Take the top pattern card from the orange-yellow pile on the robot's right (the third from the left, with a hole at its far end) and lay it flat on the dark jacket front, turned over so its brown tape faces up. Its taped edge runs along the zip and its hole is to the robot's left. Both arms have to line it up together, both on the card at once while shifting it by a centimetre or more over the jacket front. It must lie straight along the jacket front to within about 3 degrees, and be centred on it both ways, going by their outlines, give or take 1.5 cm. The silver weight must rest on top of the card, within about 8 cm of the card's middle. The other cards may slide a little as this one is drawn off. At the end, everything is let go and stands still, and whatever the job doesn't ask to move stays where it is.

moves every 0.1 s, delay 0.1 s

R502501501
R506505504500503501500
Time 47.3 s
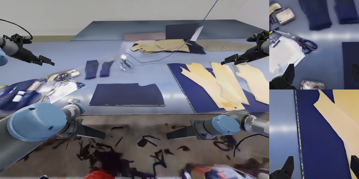C554 R667586370501588548600500498088 L334587371499588547600501500087

R513511509499507503500
R521518513499512505500
R531524515499515507500
R541530516500518508500
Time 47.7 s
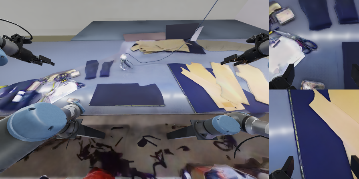C554 R673591374502588547599505486088 L334587371499588547600501500087

R551535515500520509500
R560539512500523510500
R569544506500525511500
R577548498501527511500
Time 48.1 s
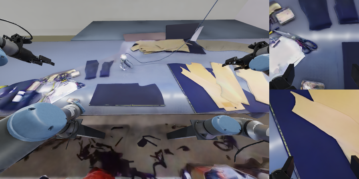C554 R694605379504589546590517459088 L334587371499588547600501500087

R583551488503528511500
R586552476504528511500
R587553465505528511500
R585553454506528511500
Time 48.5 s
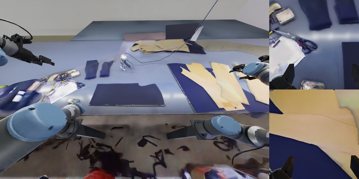C554 R725623372509587548567530432088 L334587371499588547600501500087

R579552444506528511500
R572549436507527510500
R562546432507526509500
R553543430508525507500
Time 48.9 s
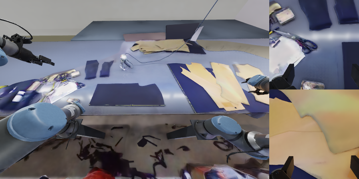C554 R753641350515584551536544417088 L334587371499588547600501500087

R542539431507522506500
R533534434507520505500
R524528442506517505500
R516522452505514504500
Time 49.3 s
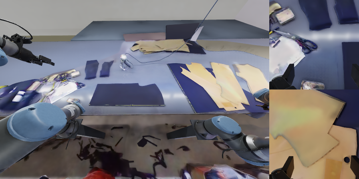C554 R767654326523581554510553416088 L334587371499588547600501500087

R510516464503510503500
R505510478502506501500
R502505490
R500502498
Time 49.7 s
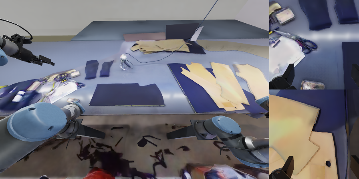C554 R769658316527580554501556417088 L334587371499588547600501500087

hold
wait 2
R500504506498498499500
R500513521493491497500
R499525543487482492500
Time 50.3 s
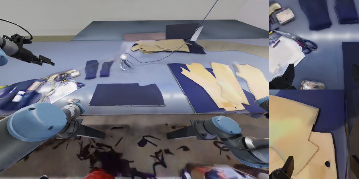C554 R769660319526581552504553415088 L334587371499588547600501500087

R497535563481474488500
R491540577478468484500
R485540583477465482500
R479537583478465481500
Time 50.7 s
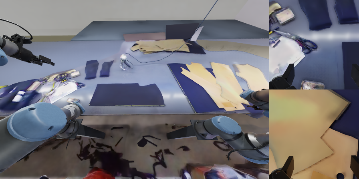C554 R766674344524589540544526414088 L334587371499588547600501500087

R477531575481469482500
R477524561485474485500
R484514539490483491500
R493506518495492496500
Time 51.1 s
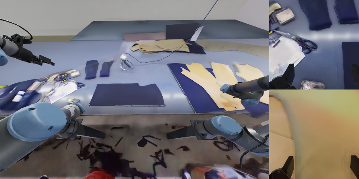C554 R758683367529591530573499432088 L334587371499588547600501500087

R499501504
R500500500
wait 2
R501500500
R501501499
R502501499
R502502499
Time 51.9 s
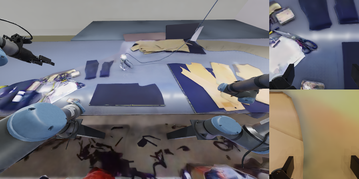C554 R758684368530591530574497433088 L334587371499588547600501500087

R501502499
R501502500
R501502500
R500503500
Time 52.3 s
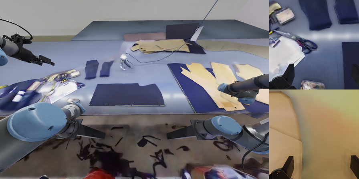C554 R758685368530591529574497433088 L334587371499588547600501500087

R500503500
R500503500
R500503500
R500503500
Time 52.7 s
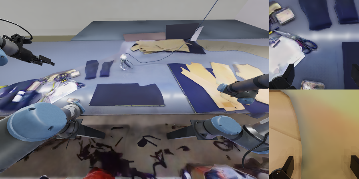C554 R758685368530591530574497433088 L334587371499588547600501500087

R500503500
R500503500
R500503500
R500503500
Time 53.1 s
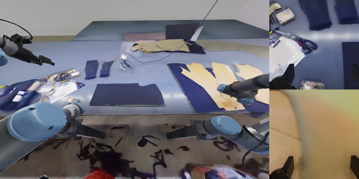C554 R758686368530591530574497433088 L334587371499588547600501500087

R500503499
R499503499
R499503499
R500503500
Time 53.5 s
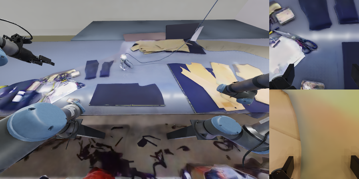C554 R758687368530591530574497433088 L334587371499588547600501500087

R500503500
R500502500
R500502501
R500503500
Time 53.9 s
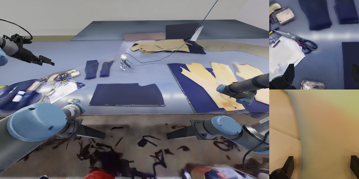C554 R758688368530591529574497433088 L334587371499588547600501500087

R500503500
R500502500
R500500500
hold
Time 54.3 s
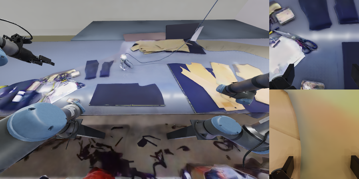C554 R758688368530591530574497433088 L334587371499588547600501500087

R500499500
hold
R502499498
R504499497
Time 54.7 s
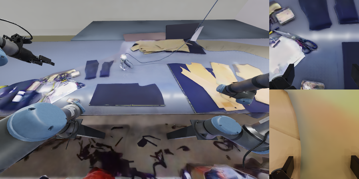C554 R758688368530591529574497433088 L334587371499588547600501500087

R507499494
R508499494
R509500491
R509500489
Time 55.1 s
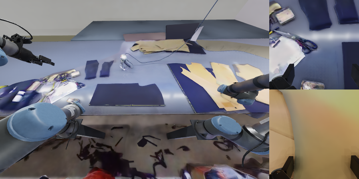C554 R761688365530591529574497433088 L334587371499588547600501500087

R510500487
R510500487
R509500488
R509500489
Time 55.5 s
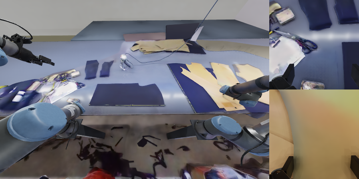C554 R764688360530591529574497433088 L334587371499588547600501500087

R509500489
R505492495
R500484500
R499473499
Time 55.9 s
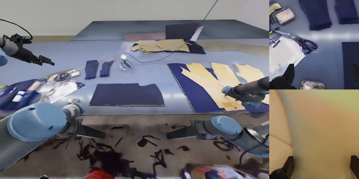C554 R766686358530591529575497433088 L334587371499588547600501500087

R502468492
R505472487
R505479487
R503490492
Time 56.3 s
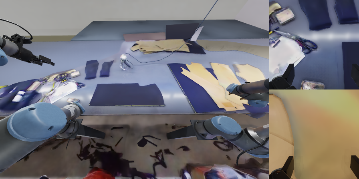C554 R767677354530591529574497433088 L334587371499588547600501500087

R502494497
hold
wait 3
R503502494502504503500
R510509478507515514500
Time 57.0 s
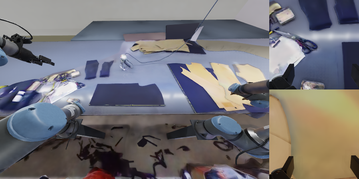C554 R767675353529591530574498433088 L334587371499588547600501500087

R519515456512530527500
R525515439517541537500
R525508433519545539500
R521501439519541534500
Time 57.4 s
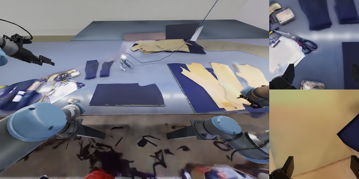C554 R775680334507592539531535412088 L334587371499588547600501500087

R514498458514529523500
R506499480507514511500
R502501495501504503500
hold
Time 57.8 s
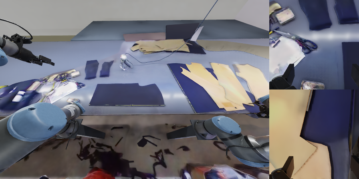C554 R779679324500587549500549413088 L334587371499588547600501500087

hold
hold
hold
R500513501
R500535501
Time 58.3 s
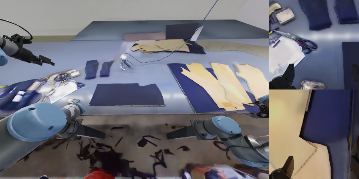C554 R779680324500588548500548412088 L334587371499588547600501500087

R499545500
R499530499
R499510499
hold
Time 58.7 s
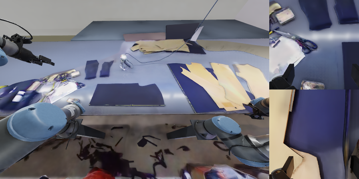C554 R779691324500588548500548412088 L334587371499588547600501500087

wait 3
R499501500501500500500
R499502500
R499503500
R500503500
R500503500
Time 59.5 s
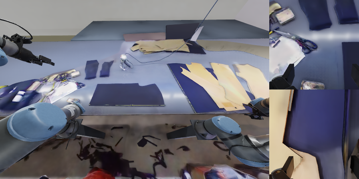C554 R779691324500587549500549413088 L334587371499588547600501500087

R500503500
R500502501
R500502500
R500503500
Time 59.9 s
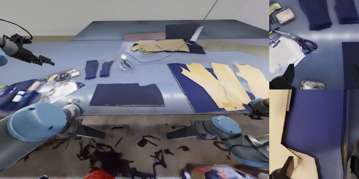C554 R779692324501587549500549413088 L334587371499588547600501500087

R500503500
R500503500
R500502500
R500502500
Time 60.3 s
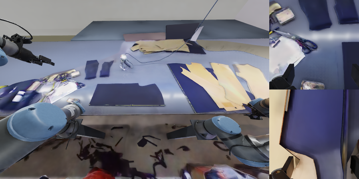C554 R779693324500587549500549413088 L334587371499588547600501500087

R499502500
R499503501
R500502501
R500502501
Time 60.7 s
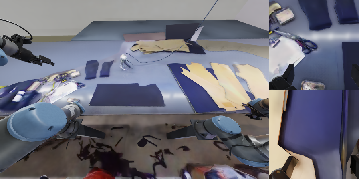C554 R779694324501587549500549413088 L334587371499588547600501500087

R500500500
hold
hold
hold
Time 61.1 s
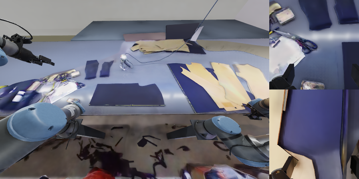C554 R779694324500587549500549413088 L334587371499588547600501500087

R500500500
R500501500
R500501498
R499501496
R496501491
R494501487
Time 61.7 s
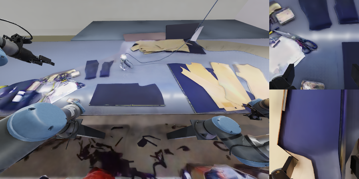C554 R779694323500587549500549413088 L334587371499588547600501500087

R494501485
R494501484
R494501484
R493501483
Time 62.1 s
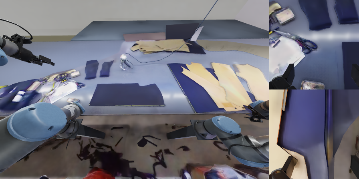C554 R777694317501587549500549413088 L334587371499588547600501500087

R494501485
R495494489
R497488493
R500488501
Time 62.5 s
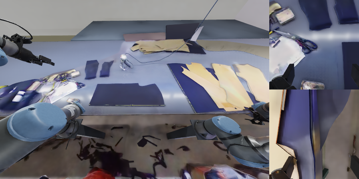C554 R775693313500587549500549413088 L334587371499588547600501500087

R502494506
R504498509
R504499508
R504499507
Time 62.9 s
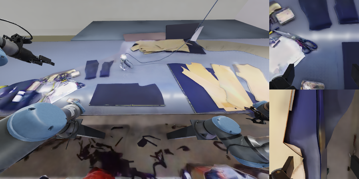C554 R776691315500587549500549413088 L334587371499588547600501500087

R503499507
R502499504
R502500504
R502500504
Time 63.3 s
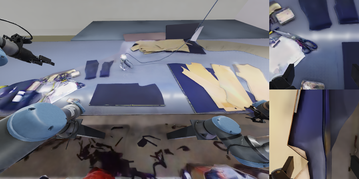C554 R776691317500587549500549413088 L334587371499588547600501500087

R503500505
R503500505
R503501504
R502501504
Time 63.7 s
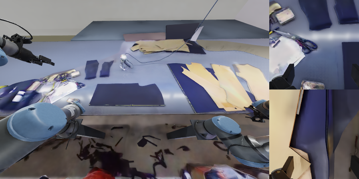C554 R777691318500587549500549413088 L334587371499588547600501500087

R502500503
R502500504
R502500503
R501500503
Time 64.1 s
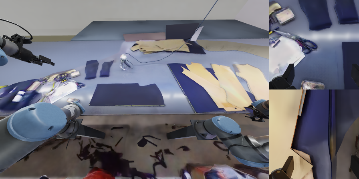C554 R777692319500587549500549413088 L334587371499588547600501500087

R502500503
R502500504
R502500504
R502500503
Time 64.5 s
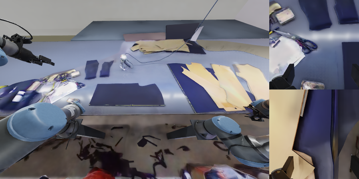C554 R777692320500587549500549413088 L334587371499588547600501500087

R502500503
R502500503
R501500503
R501500502
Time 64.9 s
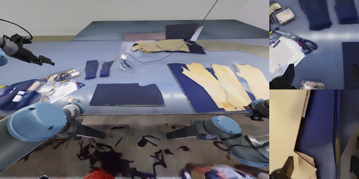C554 R778692321500587549500549413088 L334587371499588547600501500087

hold
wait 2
R501505500
R501510500
R500509498
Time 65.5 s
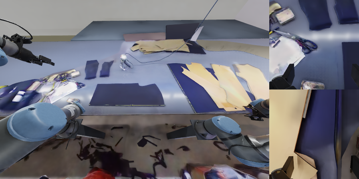C554 R778694321500587549500549413088 L334587371499588547600501500087

R499504497
R496501491
R494501486
R494501487
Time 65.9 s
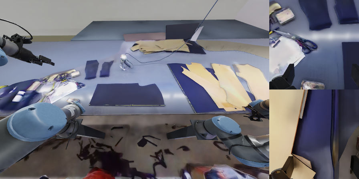C554 R777694319501587549500549413088 L334587371499588547600501500087

R494501488
R494501487
R493501483
R493501483
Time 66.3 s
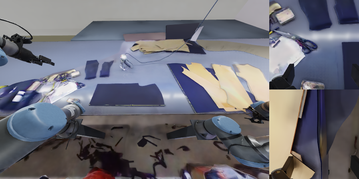C554 R776694315501587549500549413088 L334587371499588547600501500087

R493501485
R493501485
R493501484
R493501483
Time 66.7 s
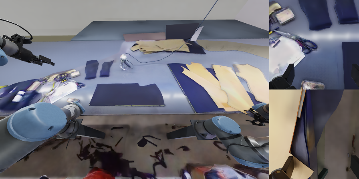C554 R774694310501587549500549413088 L334587371499588547600501500087

R493501484
R493501486
R494501487
R494500488
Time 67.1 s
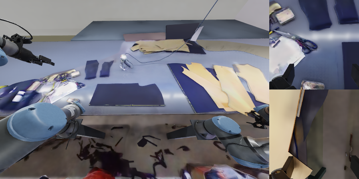C554 R772694305501587549500549413088 L334587371499588547600501500087

R495500489
R495500490
R496500491
R496500492
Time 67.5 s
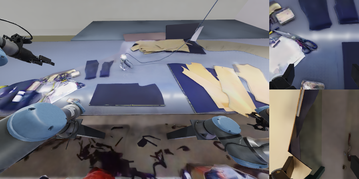C554 R771694301500587549500549413088 L334587371499588547600501500087

R496500493
R497500493
R497500494
R497500494
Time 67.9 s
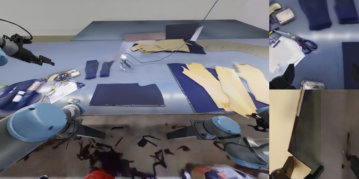C554 R770695299500587549500549413088 L334587371499588547600501500087

R498500497
R498496498506498500500
R499492500512496500500
R499490498519493500500
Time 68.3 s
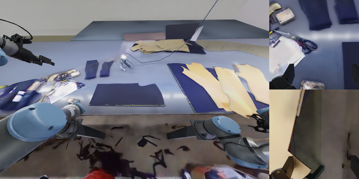C554 R770693298499584555502555416088 L334587371499588547600501500087

R498490497520492501500
R498494497513495501500
R499497499505498500500
hold
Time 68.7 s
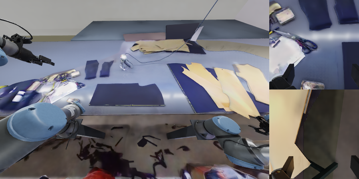C554 R769691298494573568506568427088 L334587371499588547600501500087

hold
hold
hold
R497500501501499501500
R490500504504498503500
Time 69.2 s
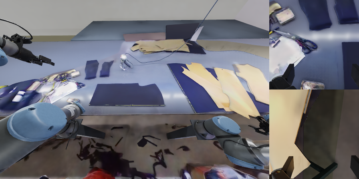C554 R769691298494573568507568427088 L334587371499588547600501500087

R480500509509496506500
R472498513514495509500
R466495517518495511500
R465490518522496513500
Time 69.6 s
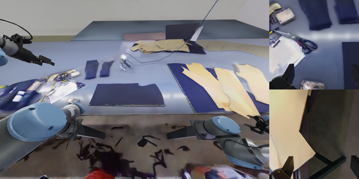C554 R760690302483561578503579439088 L334587371499588547600501500087

R468485519525499513500
R475480517528504513500
R486477514528509512500
R496478509527514511500
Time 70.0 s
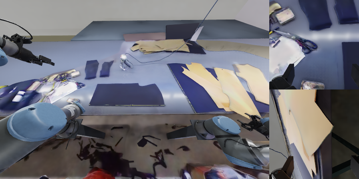C554 R750684308478528593487594469088 L334587371499588547600501500087

R508482503524519510500
R517489497520523510500
R523498491515525510500
R525506487510526509500
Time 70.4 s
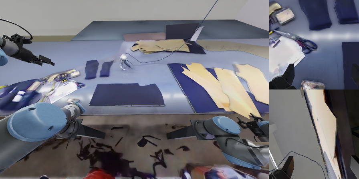C554 R755679308503501600471596500088 L334587371499588547600501500087

R525512484506525508500
R523517482502522507500
R519518483500518506500
R513517485499514505500
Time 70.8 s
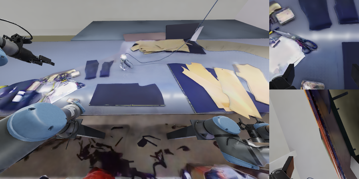C554 R763684303531498595464592514088 L334587371499588547600501500087

R508511491498509503500
R503506495499504502500
R501502499
hold
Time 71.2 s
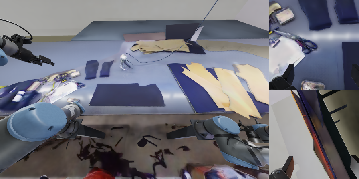C554 R765687300538500592462591515088 L334587371499588547600501500087

hold
hold
R503500505498500494488
R505499511495500488488
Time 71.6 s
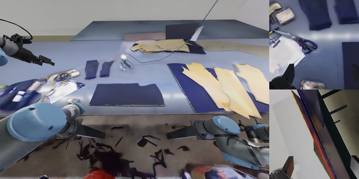C554 R765687300538500592463592515087 L334587371499588547600501500087

R505499512494500487488
R504499512494500487487
R506497512494500486487
R506497512495500486489
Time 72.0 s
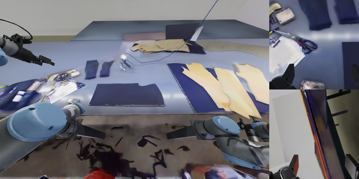C554 R767687305538500592481598508063 L334587371499588547600501500087

R506497512495500487487
R506498513494500486488
R505499512494500487488
R504498506497500492460
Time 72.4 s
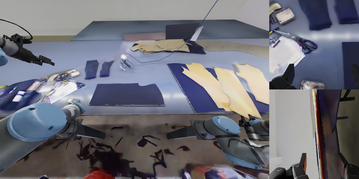C554 R769686310538500592497600501050 L334587371499588547600501500087

R502498502499500497460
R501499500500500500460
R500499500500500500469
R501498500500500500486
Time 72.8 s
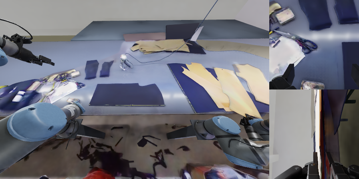C554 R769686310538500592499600500008 L334587371499588547600501500087

R501499500500500499493
hold
hold
hold
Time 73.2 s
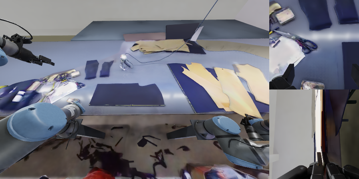C554 R769686310538500592500600500003 L334587371499588547600501500087

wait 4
R501489500503500500498
R503478499506500499498
R509460498512501501498
R516450497516502502498
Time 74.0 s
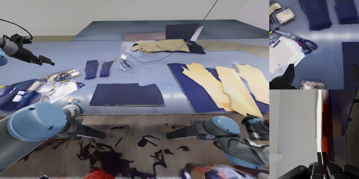C554 R770679310538494592500600507003 L334587371499588547600501500087

R517444497519501505498
R515446497519499505498
R511448498519497506498
R508450498519496506498
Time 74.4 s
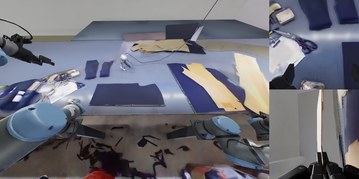C554 R776660309539474588493595531003 L334587371499588547600501500087

R503451500518494506498
R501452500517492506498
R497453502516490506498
R495454502516490506498
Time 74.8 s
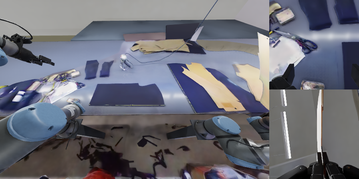C554 R777643309534458584482585549003 L334587371499588547600501500087

R493462502514491505498
R493468502511492504498
R496483501506495502498
R498492501502497500498
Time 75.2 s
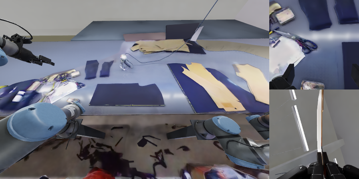C554 R775631309528448581471576559003 L334587371499588547600501500087

hold
hold
hold
hold
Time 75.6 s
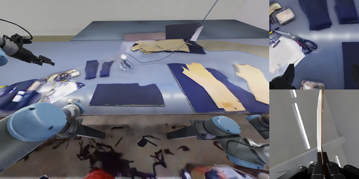C554 R775631310527448581472576558003 L334587371499588547600501500087

R497490501503498502498
R494481502506495503498
R487467505510489505498
R484460506512485505498
R480457507513482506498
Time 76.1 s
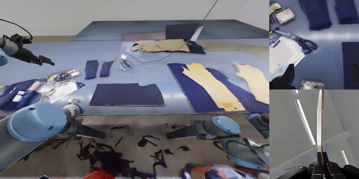C554 R771622311522441578461568562003 L334587371499588547600501500087

R479458507512481506498
R476461508511480506498
R475462508510479505498
R473464509509479505498
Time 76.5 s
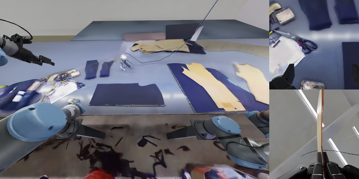C554 R763607313508431572441555559003 L334587371499588547600501500087

R473464510508479505498
R472465511507479505498
R472467511506478505498
R470468512505478505498
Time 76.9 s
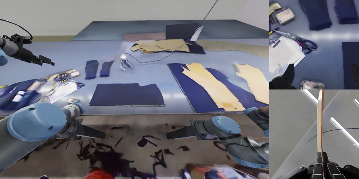C554 R754595317494425566423546545003 L334587371499588547600501500087

R470469512504478505498
R469469513503478505498
R469470513503477504498
R468470514503477504498
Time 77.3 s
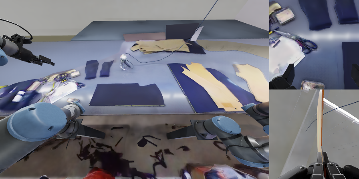C554 R743584322481421559411539523003 L334587371499588547600501500087

R467471513502477504498
R466471514501477505498
R466471514501477504498
R466472515501477504498
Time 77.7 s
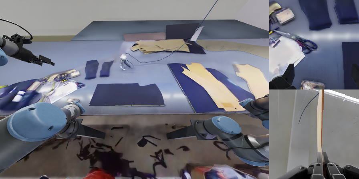C554 R731573327470419550406533497003 L334587371499588547600501500087

R465472514500477504498
R464472515499477505498
R463471515499477504498
R462471515499477504498
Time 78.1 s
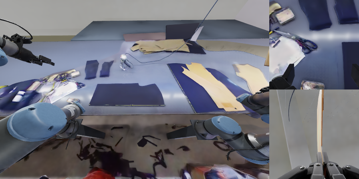C554 R718563332461417540409528470003 L334587371499588547600501500087

R462471514499477504498
R461471513499478505498
R460471512499478505498
R458471511498477505498
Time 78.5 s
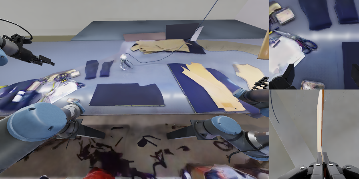C554 R704552337456415529420523445003 L334587371499588547600501500087

R458471510498477505498
R457471508498477505498
R457471506498478505498
R457472504497478506498
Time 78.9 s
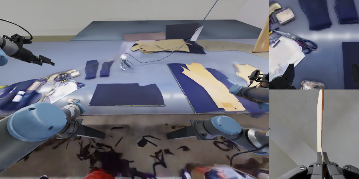C554 R689542340454413518438517423003 L334587371499588547600501500087

R457472503497478506498
R457472500497477506498
R457472498497477506498
R458472494496478507498
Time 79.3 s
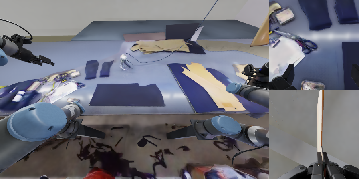C554 R673532341457410509461509408003 L334587371499588547600501500087

R460472493496479507498
R462473489495479507498
R464474488495479507498
R467475485494479507498
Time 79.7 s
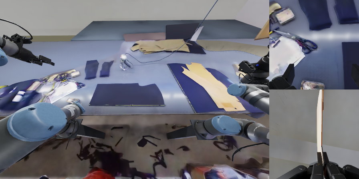C554 R659522338464407505487500401003 L334587371499588547600501500087

R470476484494479507498
R475478482492479507498
R478480481492480508498
R483482481490481507498
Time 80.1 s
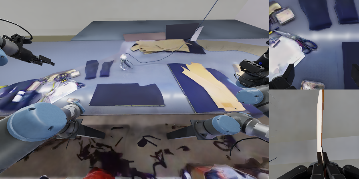C554 R649514332471404506514490401003 L334587371499588547600501500087

R486484481490481507498
R492487484491483505498
R496491488493486504498
R499495494496493502498
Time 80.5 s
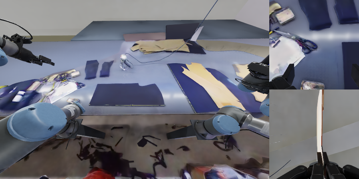C554 R645509327476404511535481408003 L334587371499588547600501500087

R500498496498497501498
hold
hold
hold
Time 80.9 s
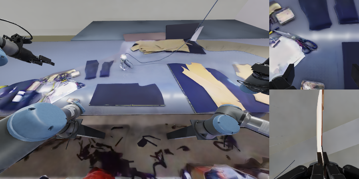C554 R645509326477404513538479410003 L334587371499588547600501500087

hold
R496500502500500499498
R484505511498500495498
R465512525496499489498
R446522539493499483498
R431534551490498478498
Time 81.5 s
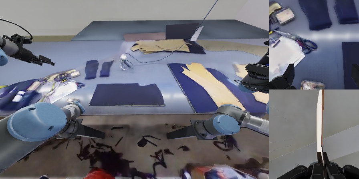C554 R635513333466407516536471411003 L334587371499588547600501500087

R421548559487497474498
R415565564485494471498
R413581566483492469498
R415598564481490468498
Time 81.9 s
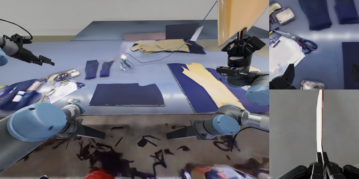C554 R605534355435429527526445420003 L334587371499588547600501500087

R422611558479488468498
R431623549477486470498
R442629538475484472498
R454631526474483474498
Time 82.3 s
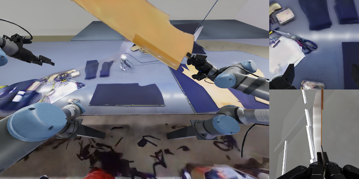C554 R578577373409468528511419443003 L334587371499588547600501500087

R466627514473483477498
R477620503474484480498
R486608495474485484498
R493594489476486487498
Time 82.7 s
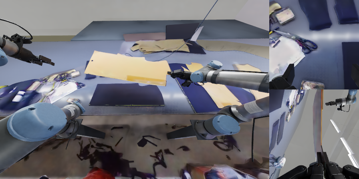C554 R568621376401501513495404474003 L334587371499588547600501500087

R498578486478488490498
R500561486482490493498
R502544488486492495498
R502527492491495497498
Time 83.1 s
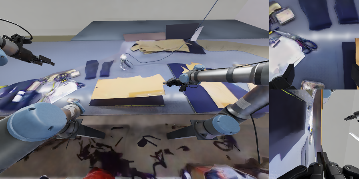C554 R567645371401513497487401496003 L334587371499588547600501500087

R501512496496498499498
R500503499
hold
hold
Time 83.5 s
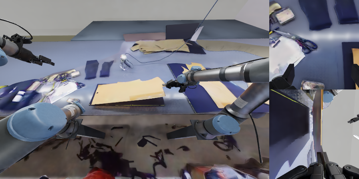C554 R567648371401514495486401499003 L334587371499588547600501500087

hold
R499505502500501499498
R497510504499503499498
R498515504
R499516502
R500517500
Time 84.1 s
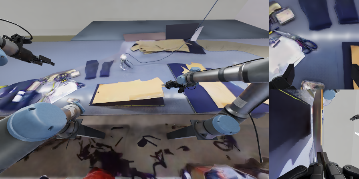C554 R567652372401515498485401500003 L334587371499588547600501500087

R500517500
R500518500
R500517500
R501518499500500498514
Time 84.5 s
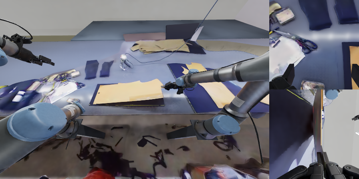C554 R567658372401514498486401500003 L334587371499588547600501500087

R501517499500500495511
R500518500500500493511
R499517501501500493500
R500518501501500489516
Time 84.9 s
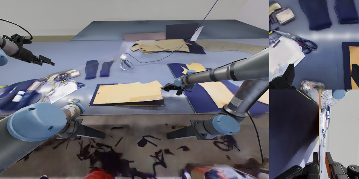C554 R567664371402521498479402500014 L334587371499588547600501500087

R500518501500499485516
R500513501500499488515
R500512501500500487515
R500513500501500484514
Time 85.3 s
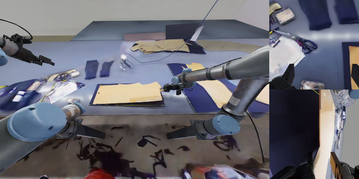C554 R567670372407536497464407500031 L334587371499588547600501500087

R500515500501500478523
R500514501501500478511
R501514501501500478512
R502514501501500479500
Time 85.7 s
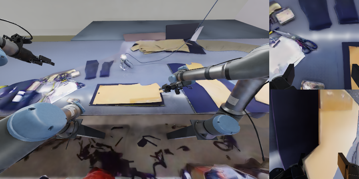C554 R567676372421561498439421499054 L334587371499588547600501500087

R503512501501500480500
R503510500500500480500
R504509501500500481500
R505509500500500481500
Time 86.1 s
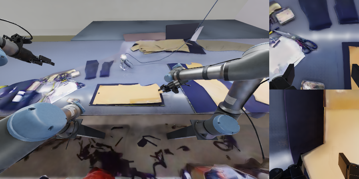C554 R569679371439579498421439499056 L334587371499588547600501500087

R508506501501500488500 L500500500500500500467
R508502500500500495500 L500500500500500500467
R509500501 L500500500500500500469
R508499500 L500500500500500500484
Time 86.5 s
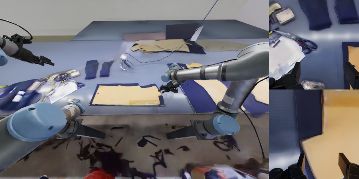C554 R571681372447585498415447499056 L334587371499588547600501500056

R508500500
R507500500
R506499500
R505498500
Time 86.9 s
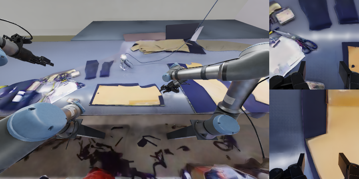C554 R574681372447585498415447499056 L334587371499588547600501500055

R505498500
R505498500
R504498500
R504498500
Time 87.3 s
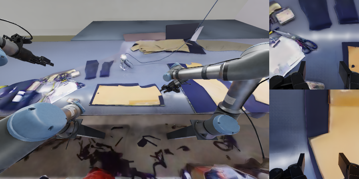C554 R576680372447585498415447499056 L334587371499588547600501500055

R502498500
R501497500
R500496500
R500496500
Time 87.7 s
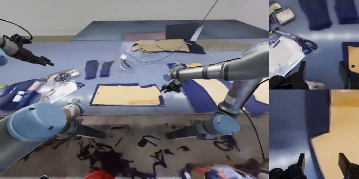C554 R576680372447585498415447499056 L334587371499588547600501500055

R500496500
R500496500
R500496501
R500496501
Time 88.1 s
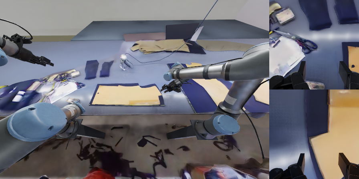C554 R576679372447585498415447499056 L334587371499588547600501500055

R500496501
R500496500
R500496501
R500497501
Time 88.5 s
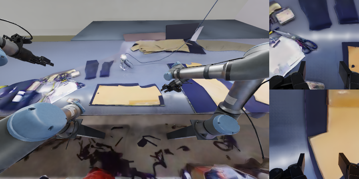C554 R577678372447585498415447499056 L334587371499588547600501500055

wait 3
R499500500
R497500499499501499500
R495501498498504499500
R493502497496506499500
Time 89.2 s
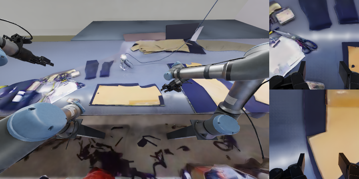C554 R576677372448585498415448500056 L334587371499588547600501500055

R491503496495509499500
R488503495493510498500
R486504494492512498500
R484505493492514498500
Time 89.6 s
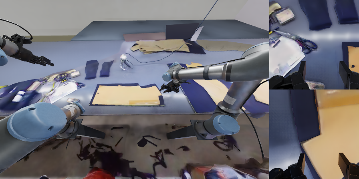C554 R572678370449586498415450515056 L334587371499588547600501500055

R483506491491516497500
R482506489490517497500
R481505489490518497500
R480505488490519498500
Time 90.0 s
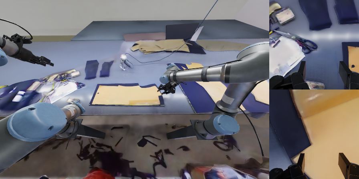C554 R565679366451587498419455538056 L334587371499588547600501500055

R479506488490520497500
R478506487489520498500
R477506486489521497500
R477505485489521498500
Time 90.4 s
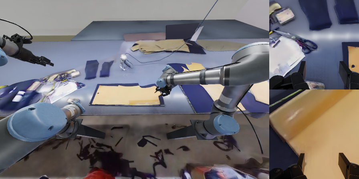C554 R557681362453588499431464563056 L334587371499588547600501500055

R478505484490522498500
R479505484490522498500
R479505483490522498500
R479504483491521498500
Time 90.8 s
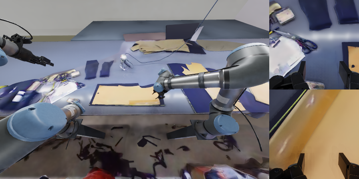C554 R549682356455590500451475583056 L334587371499588547600501500055

R480504483491520499500
R480504484492519499500
R482504484492519499500
R483504484493518499500
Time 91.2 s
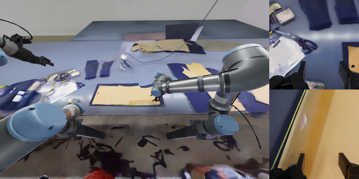C554 R542683350457590502473485595056 L334587371499588547600501500055

R485503486493516500500
R486503487494514500500
R488503488495513500500
R490503489496511500500
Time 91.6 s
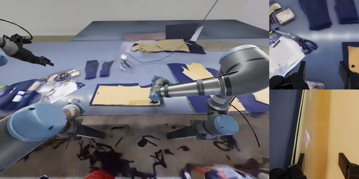C554 R537683345457590503491493599056 L334587371499588547600501500055

R492502492496509500500
R495502494497506499500
R497502496498504499500
R499502498
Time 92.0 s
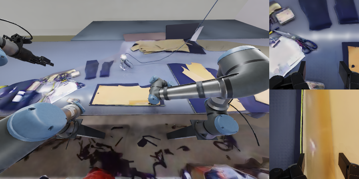C554 R534684342458591503500497600056 L334587371499588547600501500055

hold
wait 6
L502504503500502500500
L509517511499508500500
L521536522499516501500
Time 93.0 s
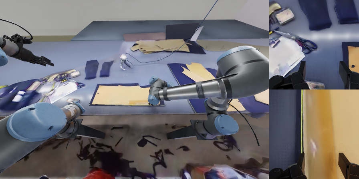C554 R534684342458591503501497600056 L335588372500588547600501497055

L536557531498525501500
L553574534498532501500
L572589529498538501500
L590599517498542501500
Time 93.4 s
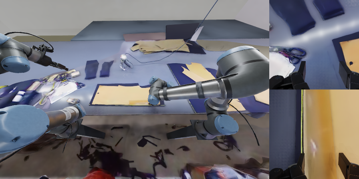C554 R534684342458591503501497600056 L352613384515589542592502461055

L603605498499544502500
L610607477499546502500
L571568477499529501500
L569564464499529500500
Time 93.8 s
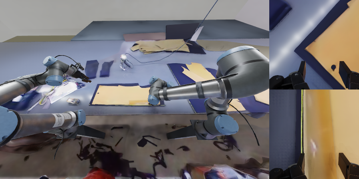C554 R534684342458591503501497600056 L388650379533591527559503419055

L571566448500531500500
L590585420500541500500
L570569416500536500500
L552554421500531500500
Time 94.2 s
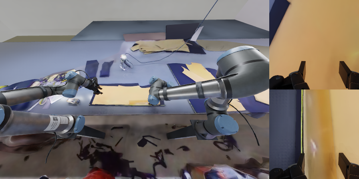C554 R534684342458591503501497600056 L414674357541591512521503402055

L535538436500523500500
L520523459500514500500
L508509482500506500500
L502502495
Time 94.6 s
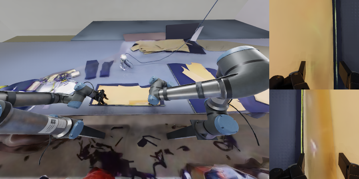C554 R534684342458591503501497600056 L424684340542591503499503400055

hold
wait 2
L500500502
R500501499 L501501503
R499502498 L501502505
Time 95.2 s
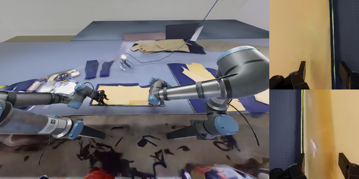C554 R534684342458591503501497600056 L424684340542591503499503400055

R499502498 L501502506
R499504499 L501504504
R500505500 L501506502
R500507500 L501507501
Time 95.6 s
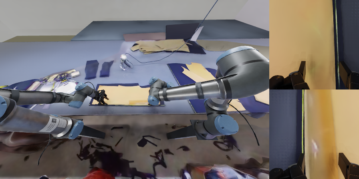C554 R534685342458591503501497600056 L424686341542591503499504400055

R500506500 L501507500
R500505500 L501506500
R499504500 L501506499
R499503500 L501504499
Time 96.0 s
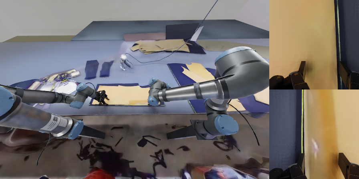C554 R534687342458591503501497600056 L424688341542591503499504400055

R499503500 L501503499
R499502501 L500502500
R499501502
R499501504 L499501502
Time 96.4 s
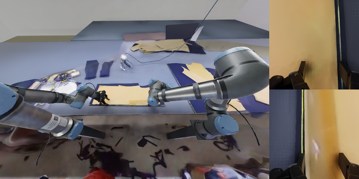C554 R534688342458591503501497600056 L425688342542591503499504400055

R500500506 L499500505
R499500507 L497500506
R498499506 L495500504
R497500505 L495500503
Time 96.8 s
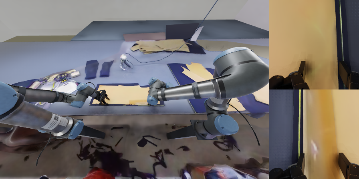C554 R533688344458591503501497600056 L424688343542591503499504400055

R497499504 L495500502
R497499504 L496501503
R497499503 L496501503
R497500503 L497501502
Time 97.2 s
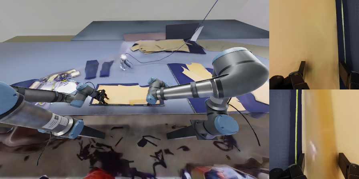C554 R532688345458591503501497600056 L423688344542591503499504400055

R497500503 L497500502
R497500503 L497500502
R497500503 L497500502
R498500502 L497500502
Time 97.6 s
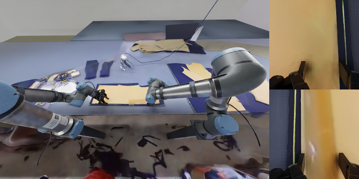C554 R531688346458591503501497600056 L422688345542591503499503400055

R498500502 L498500502
R498500502 L498500502
R498499503 L498500502
R498499503 L497500502
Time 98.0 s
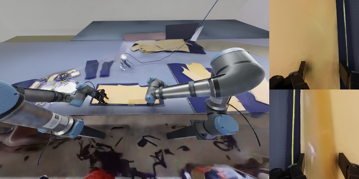C554 R531688346458591503501497600056 L421688345542591503499503400055

R498499502 L497500502
R498500502 L497500502
R498500502 L498500502
R498500502 L498500502
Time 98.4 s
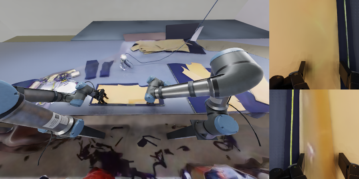C554 R530688347458591503501497600056 L421688345542591503499503400055

R498499502 L499500502
hold
hold
R499500500 L500501500
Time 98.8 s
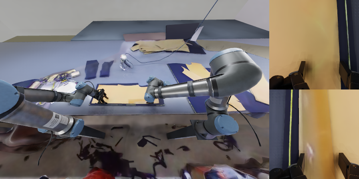C554 R530688347458591503501497600056 L420688346542591503499503400055

R500500500 L500500500
hold
hold
hold
hold
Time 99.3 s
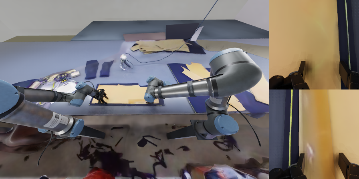C554 R530688347458591503501497600056 L420688346542591503499503400055

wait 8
R501490498 L499490500
R502480497 L498480499
R509460494 L490460499
R515448493 L483449499
R528443492500500500532 L470444499501500500533
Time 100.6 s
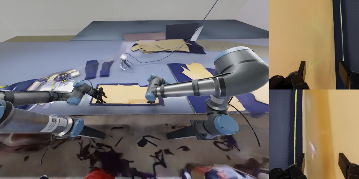C554 R533676346458591503501497600056 L417676345542591502499503400055

R538448491500500500532 L463448499501500500533
R540459494500500500531 L460460500500500500531
R535468497500500500517 L465468501500500499519
R520484500 L479484501500500499507
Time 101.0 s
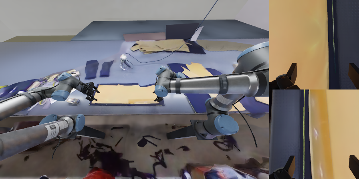C554 R546660344458591503501497600088 L404660344542591502499503400087

R509493500 L492493501
hold
hold
hold
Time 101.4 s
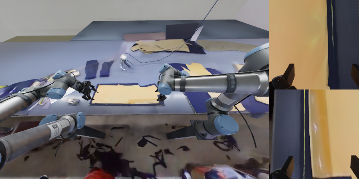C554 R548659344458591503501497600088 L402659345542591503499503400087

hold
L495501503500500501500
L481503511501500503500
L459505521502501505500
L438507528503501507500
L420509528503501509500
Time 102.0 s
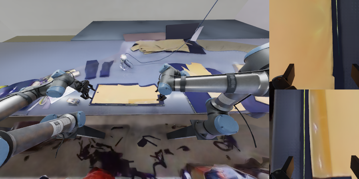C554 R548659344458591503501497600088 L390660350538592504498505400087

L407511524502501510500
L398511515500502510500
L396510505498503508500
L400509493497504507500
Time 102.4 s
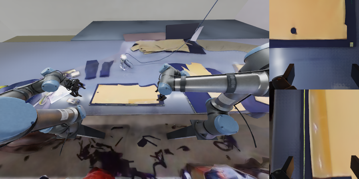C554 R549659344458591503501497600088 L355664356526596504495505400087

L410508485497504505500
L424507480497503504500
L442505480497502503500
L464503486498501502500
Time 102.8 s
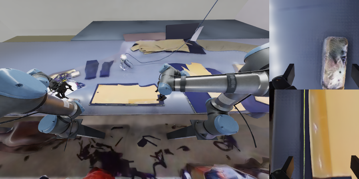C554 R549659344458591503501497600088 L326667350521598499491501400087

L484500493
L495499499
hold
hold
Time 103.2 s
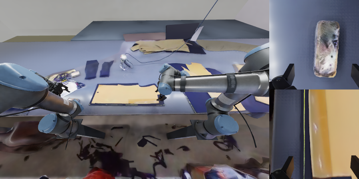C554 R549659344458591503501497600088 L322667348521598498491500400087

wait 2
L502505497500502500500
L505509495499503500500
L508513492499504500500
L508513493499503500500
L509514492500503500500
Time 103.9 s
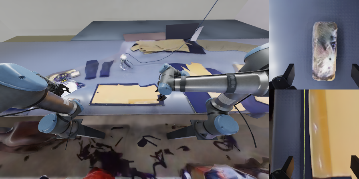C554 R549659344458591503501497600088 L324671346520598497487499401087

L507511494500503500500
L506512496
L504514499
L505517499
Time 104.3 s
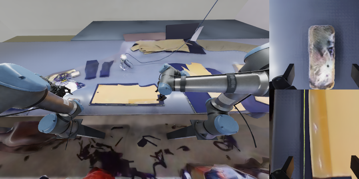C554 R549659344458591503501497600088 L326675345520598496484500401087

L504516499
L504515499
L504516499
L505516499
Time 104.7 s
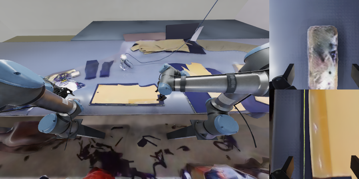C554 R549659344458591503501497600088 L327681344520598496484499401087

L505514499
L504512500
L503508500
L502506500
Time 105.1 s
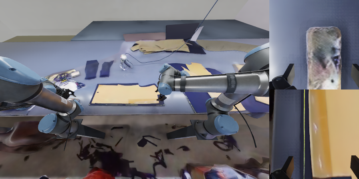C554 R549659344458591503501497600088 L328685344520598496484499401087

L502502499500500500460
L502502500500500499460
L501501500500500500460
L501501500500500499460
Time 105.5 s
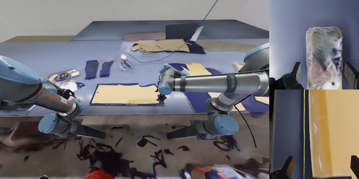C554 R549659344458591503501497600088 L328686344521598496484499401055

L500500500500500500460
L501500499500500500460
L501500500500500500460
L500500500500500500460
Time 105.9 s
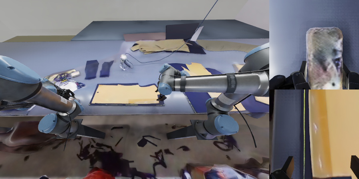C554 R548659344458591503501497600088 L328686344520598496484499401051

hold
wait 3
L501492500
L503484501
L513470503
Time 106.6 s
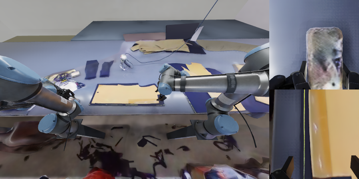C554 R548659344458591503501497600088 L329684344521598496484499401051

L524462505
L534459506
L538463507
L542467507
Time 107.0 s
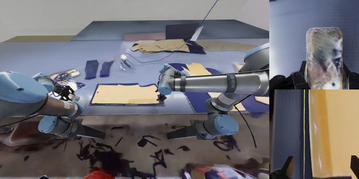C554 R548659344458591503501497600088 L339670346521598496484499401051

L544469508
L530480506
L516490503
L504497501
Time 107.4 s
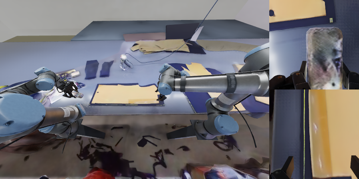C554 R548659344458591503501497600088 L351663348521598496484499401051

L505496501
L504497502
L504497501
L503498501
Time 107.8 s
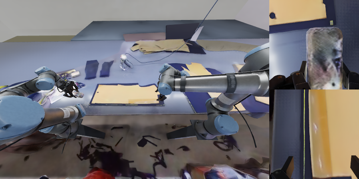C554 R548659344458591503501497600088 L352662348521598496484499401051

L503497501
L503498501
L503498501
L502498501
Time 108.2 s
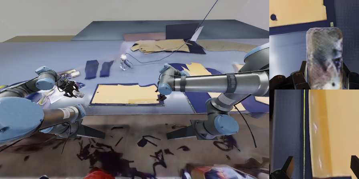C554 R548659344458591503501497600088 L353661348521598496484499401051

L502498501
L502497501
L503498501
L503498501
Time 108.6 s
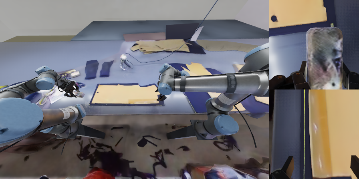C554 R548659344458591503501497600088 L354660349521598496484499401051

L503498501
L502498501
L502497501
L502498501
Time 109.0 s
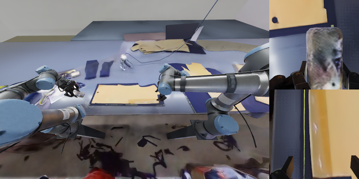C554 R548659344458591503501497600088 L355660349521598496484499401051

L501498501
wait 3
L501499503
L505498509
L512496519500500501490
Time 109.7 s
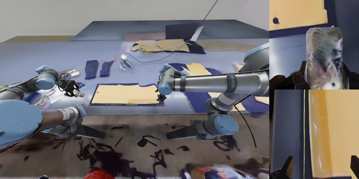C554 R548659344458591503501497600088 L356659350521598496484499401051

L521495530500500502490
L532495539
L543497545500500502490
L558500549500500502490
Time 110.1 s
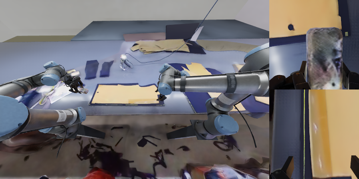C554 R548659344458591503501497600088 L366658363519598496484499401051

L573504550501499502490
L589509547
L603514540
L615520529
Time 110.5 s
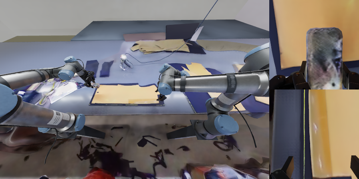C554 R548659344458591503501497600088 L396660380517599497485500401051

L623525515501500499490
L626529500
L624531487500500498490
L615532476
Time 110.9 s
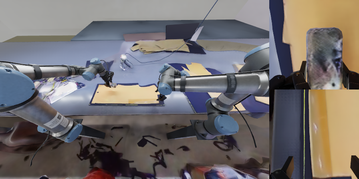C554 R548659344458591503501497600088 L441670383518598498485500401051

L602531469499500498490
L584527467
L562522472
L538514481500500499490
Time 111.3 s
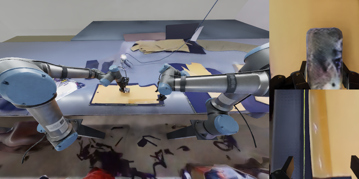C554 R548659344458591503501497600088 L474680372520598497485500401051

L516506491
L504501498
hold
hold
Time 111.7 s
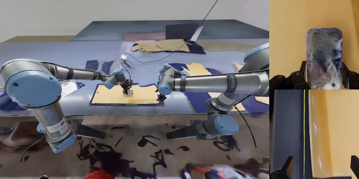C554 R548659344458591503501497600088 L478682370520598497485500401051

hold
L500501500
L500502500
L500503500
L500504499
L499504499
L499504499
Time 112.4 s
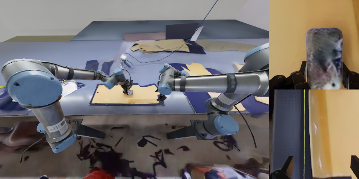C554 R548659344458591503501497600088 L478683370521598497485500401051

L499504499
L500504499
L500504499
L500504499
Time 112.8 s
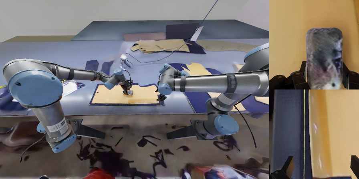C554 R548659344458591503501497600088 L478684370521598497485500401051

L500503499
L500503499
L500503499
L499502499
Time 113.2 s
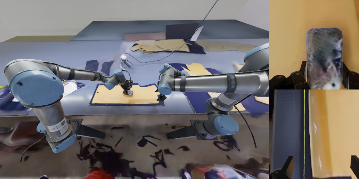C554 R548659344458591503501497600088 L478684370521598497485500401051

L499503499
L499503499
L500502500
L500503500
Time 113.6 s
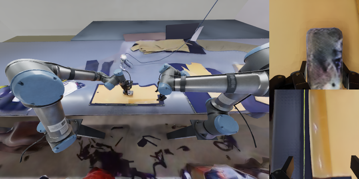C554 R548659344458591503501497600088 L478685370521598497485500401051

L500503500
L500502500
L500500500
hold
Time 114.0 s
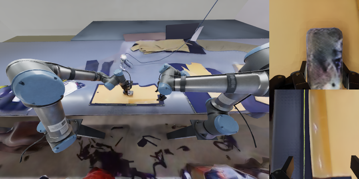C554 R548659344458591503501497600088 L478685370521598497485500401051

hold
hold
hold
L500500500500500500523
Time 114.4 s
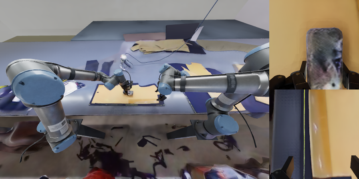C554 R548659344458591503501497600088 L478685370521598497485500401051

L500500500500500500523
L500500500500500500523
L500500500500500500516
hold
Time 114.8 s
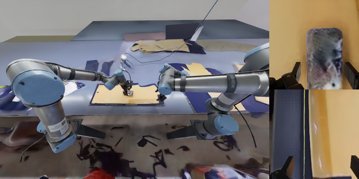C554 R548659344458591503501497600088 L478685370521598497485500401074

hold
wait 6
L500490500500500500507
L500480500500500500507
L496462500500500500513
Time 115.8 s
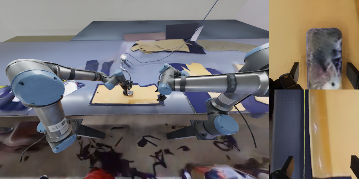C554 R548659344458591503501497600088 L478683370520598497485500401081

L492452500500500500507
L481444501501500500506
L473444502
L464446499
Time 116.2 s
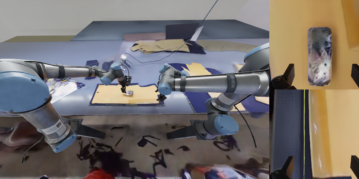C554 R548659344458591503501497600088 L472664370520598497485500401087

L460450496
L464460494
L470469495
L484484497
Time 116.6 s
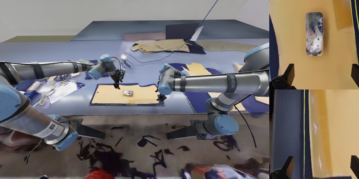C554 R548659344458591503501497600088 L460649369520598497485501401087

L493493499
hold
hold
hold
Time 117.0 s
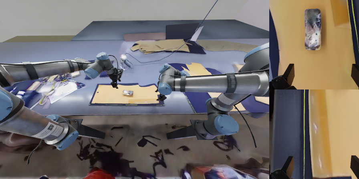C554 R548659344458591503501497600088 L458647368520598498485501401087

hold
hold
hold
hold
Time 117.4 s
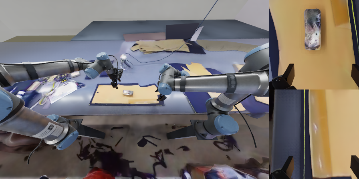C554 R548659344458591503501497600088 L458647368520598497485501401087

hold
hold
hold
hold
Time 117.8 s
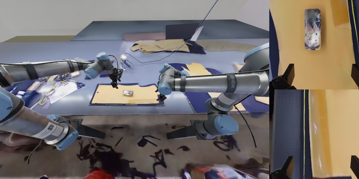C554 R548659344458591503501497600088 L458647368520598497485501401087

hold
hold
hold
hold
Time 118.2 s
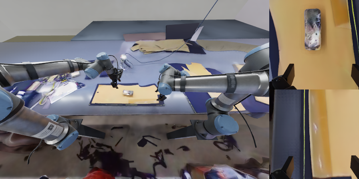C554 R548659344458591503501497600088 L458647368520598497485501401087

done
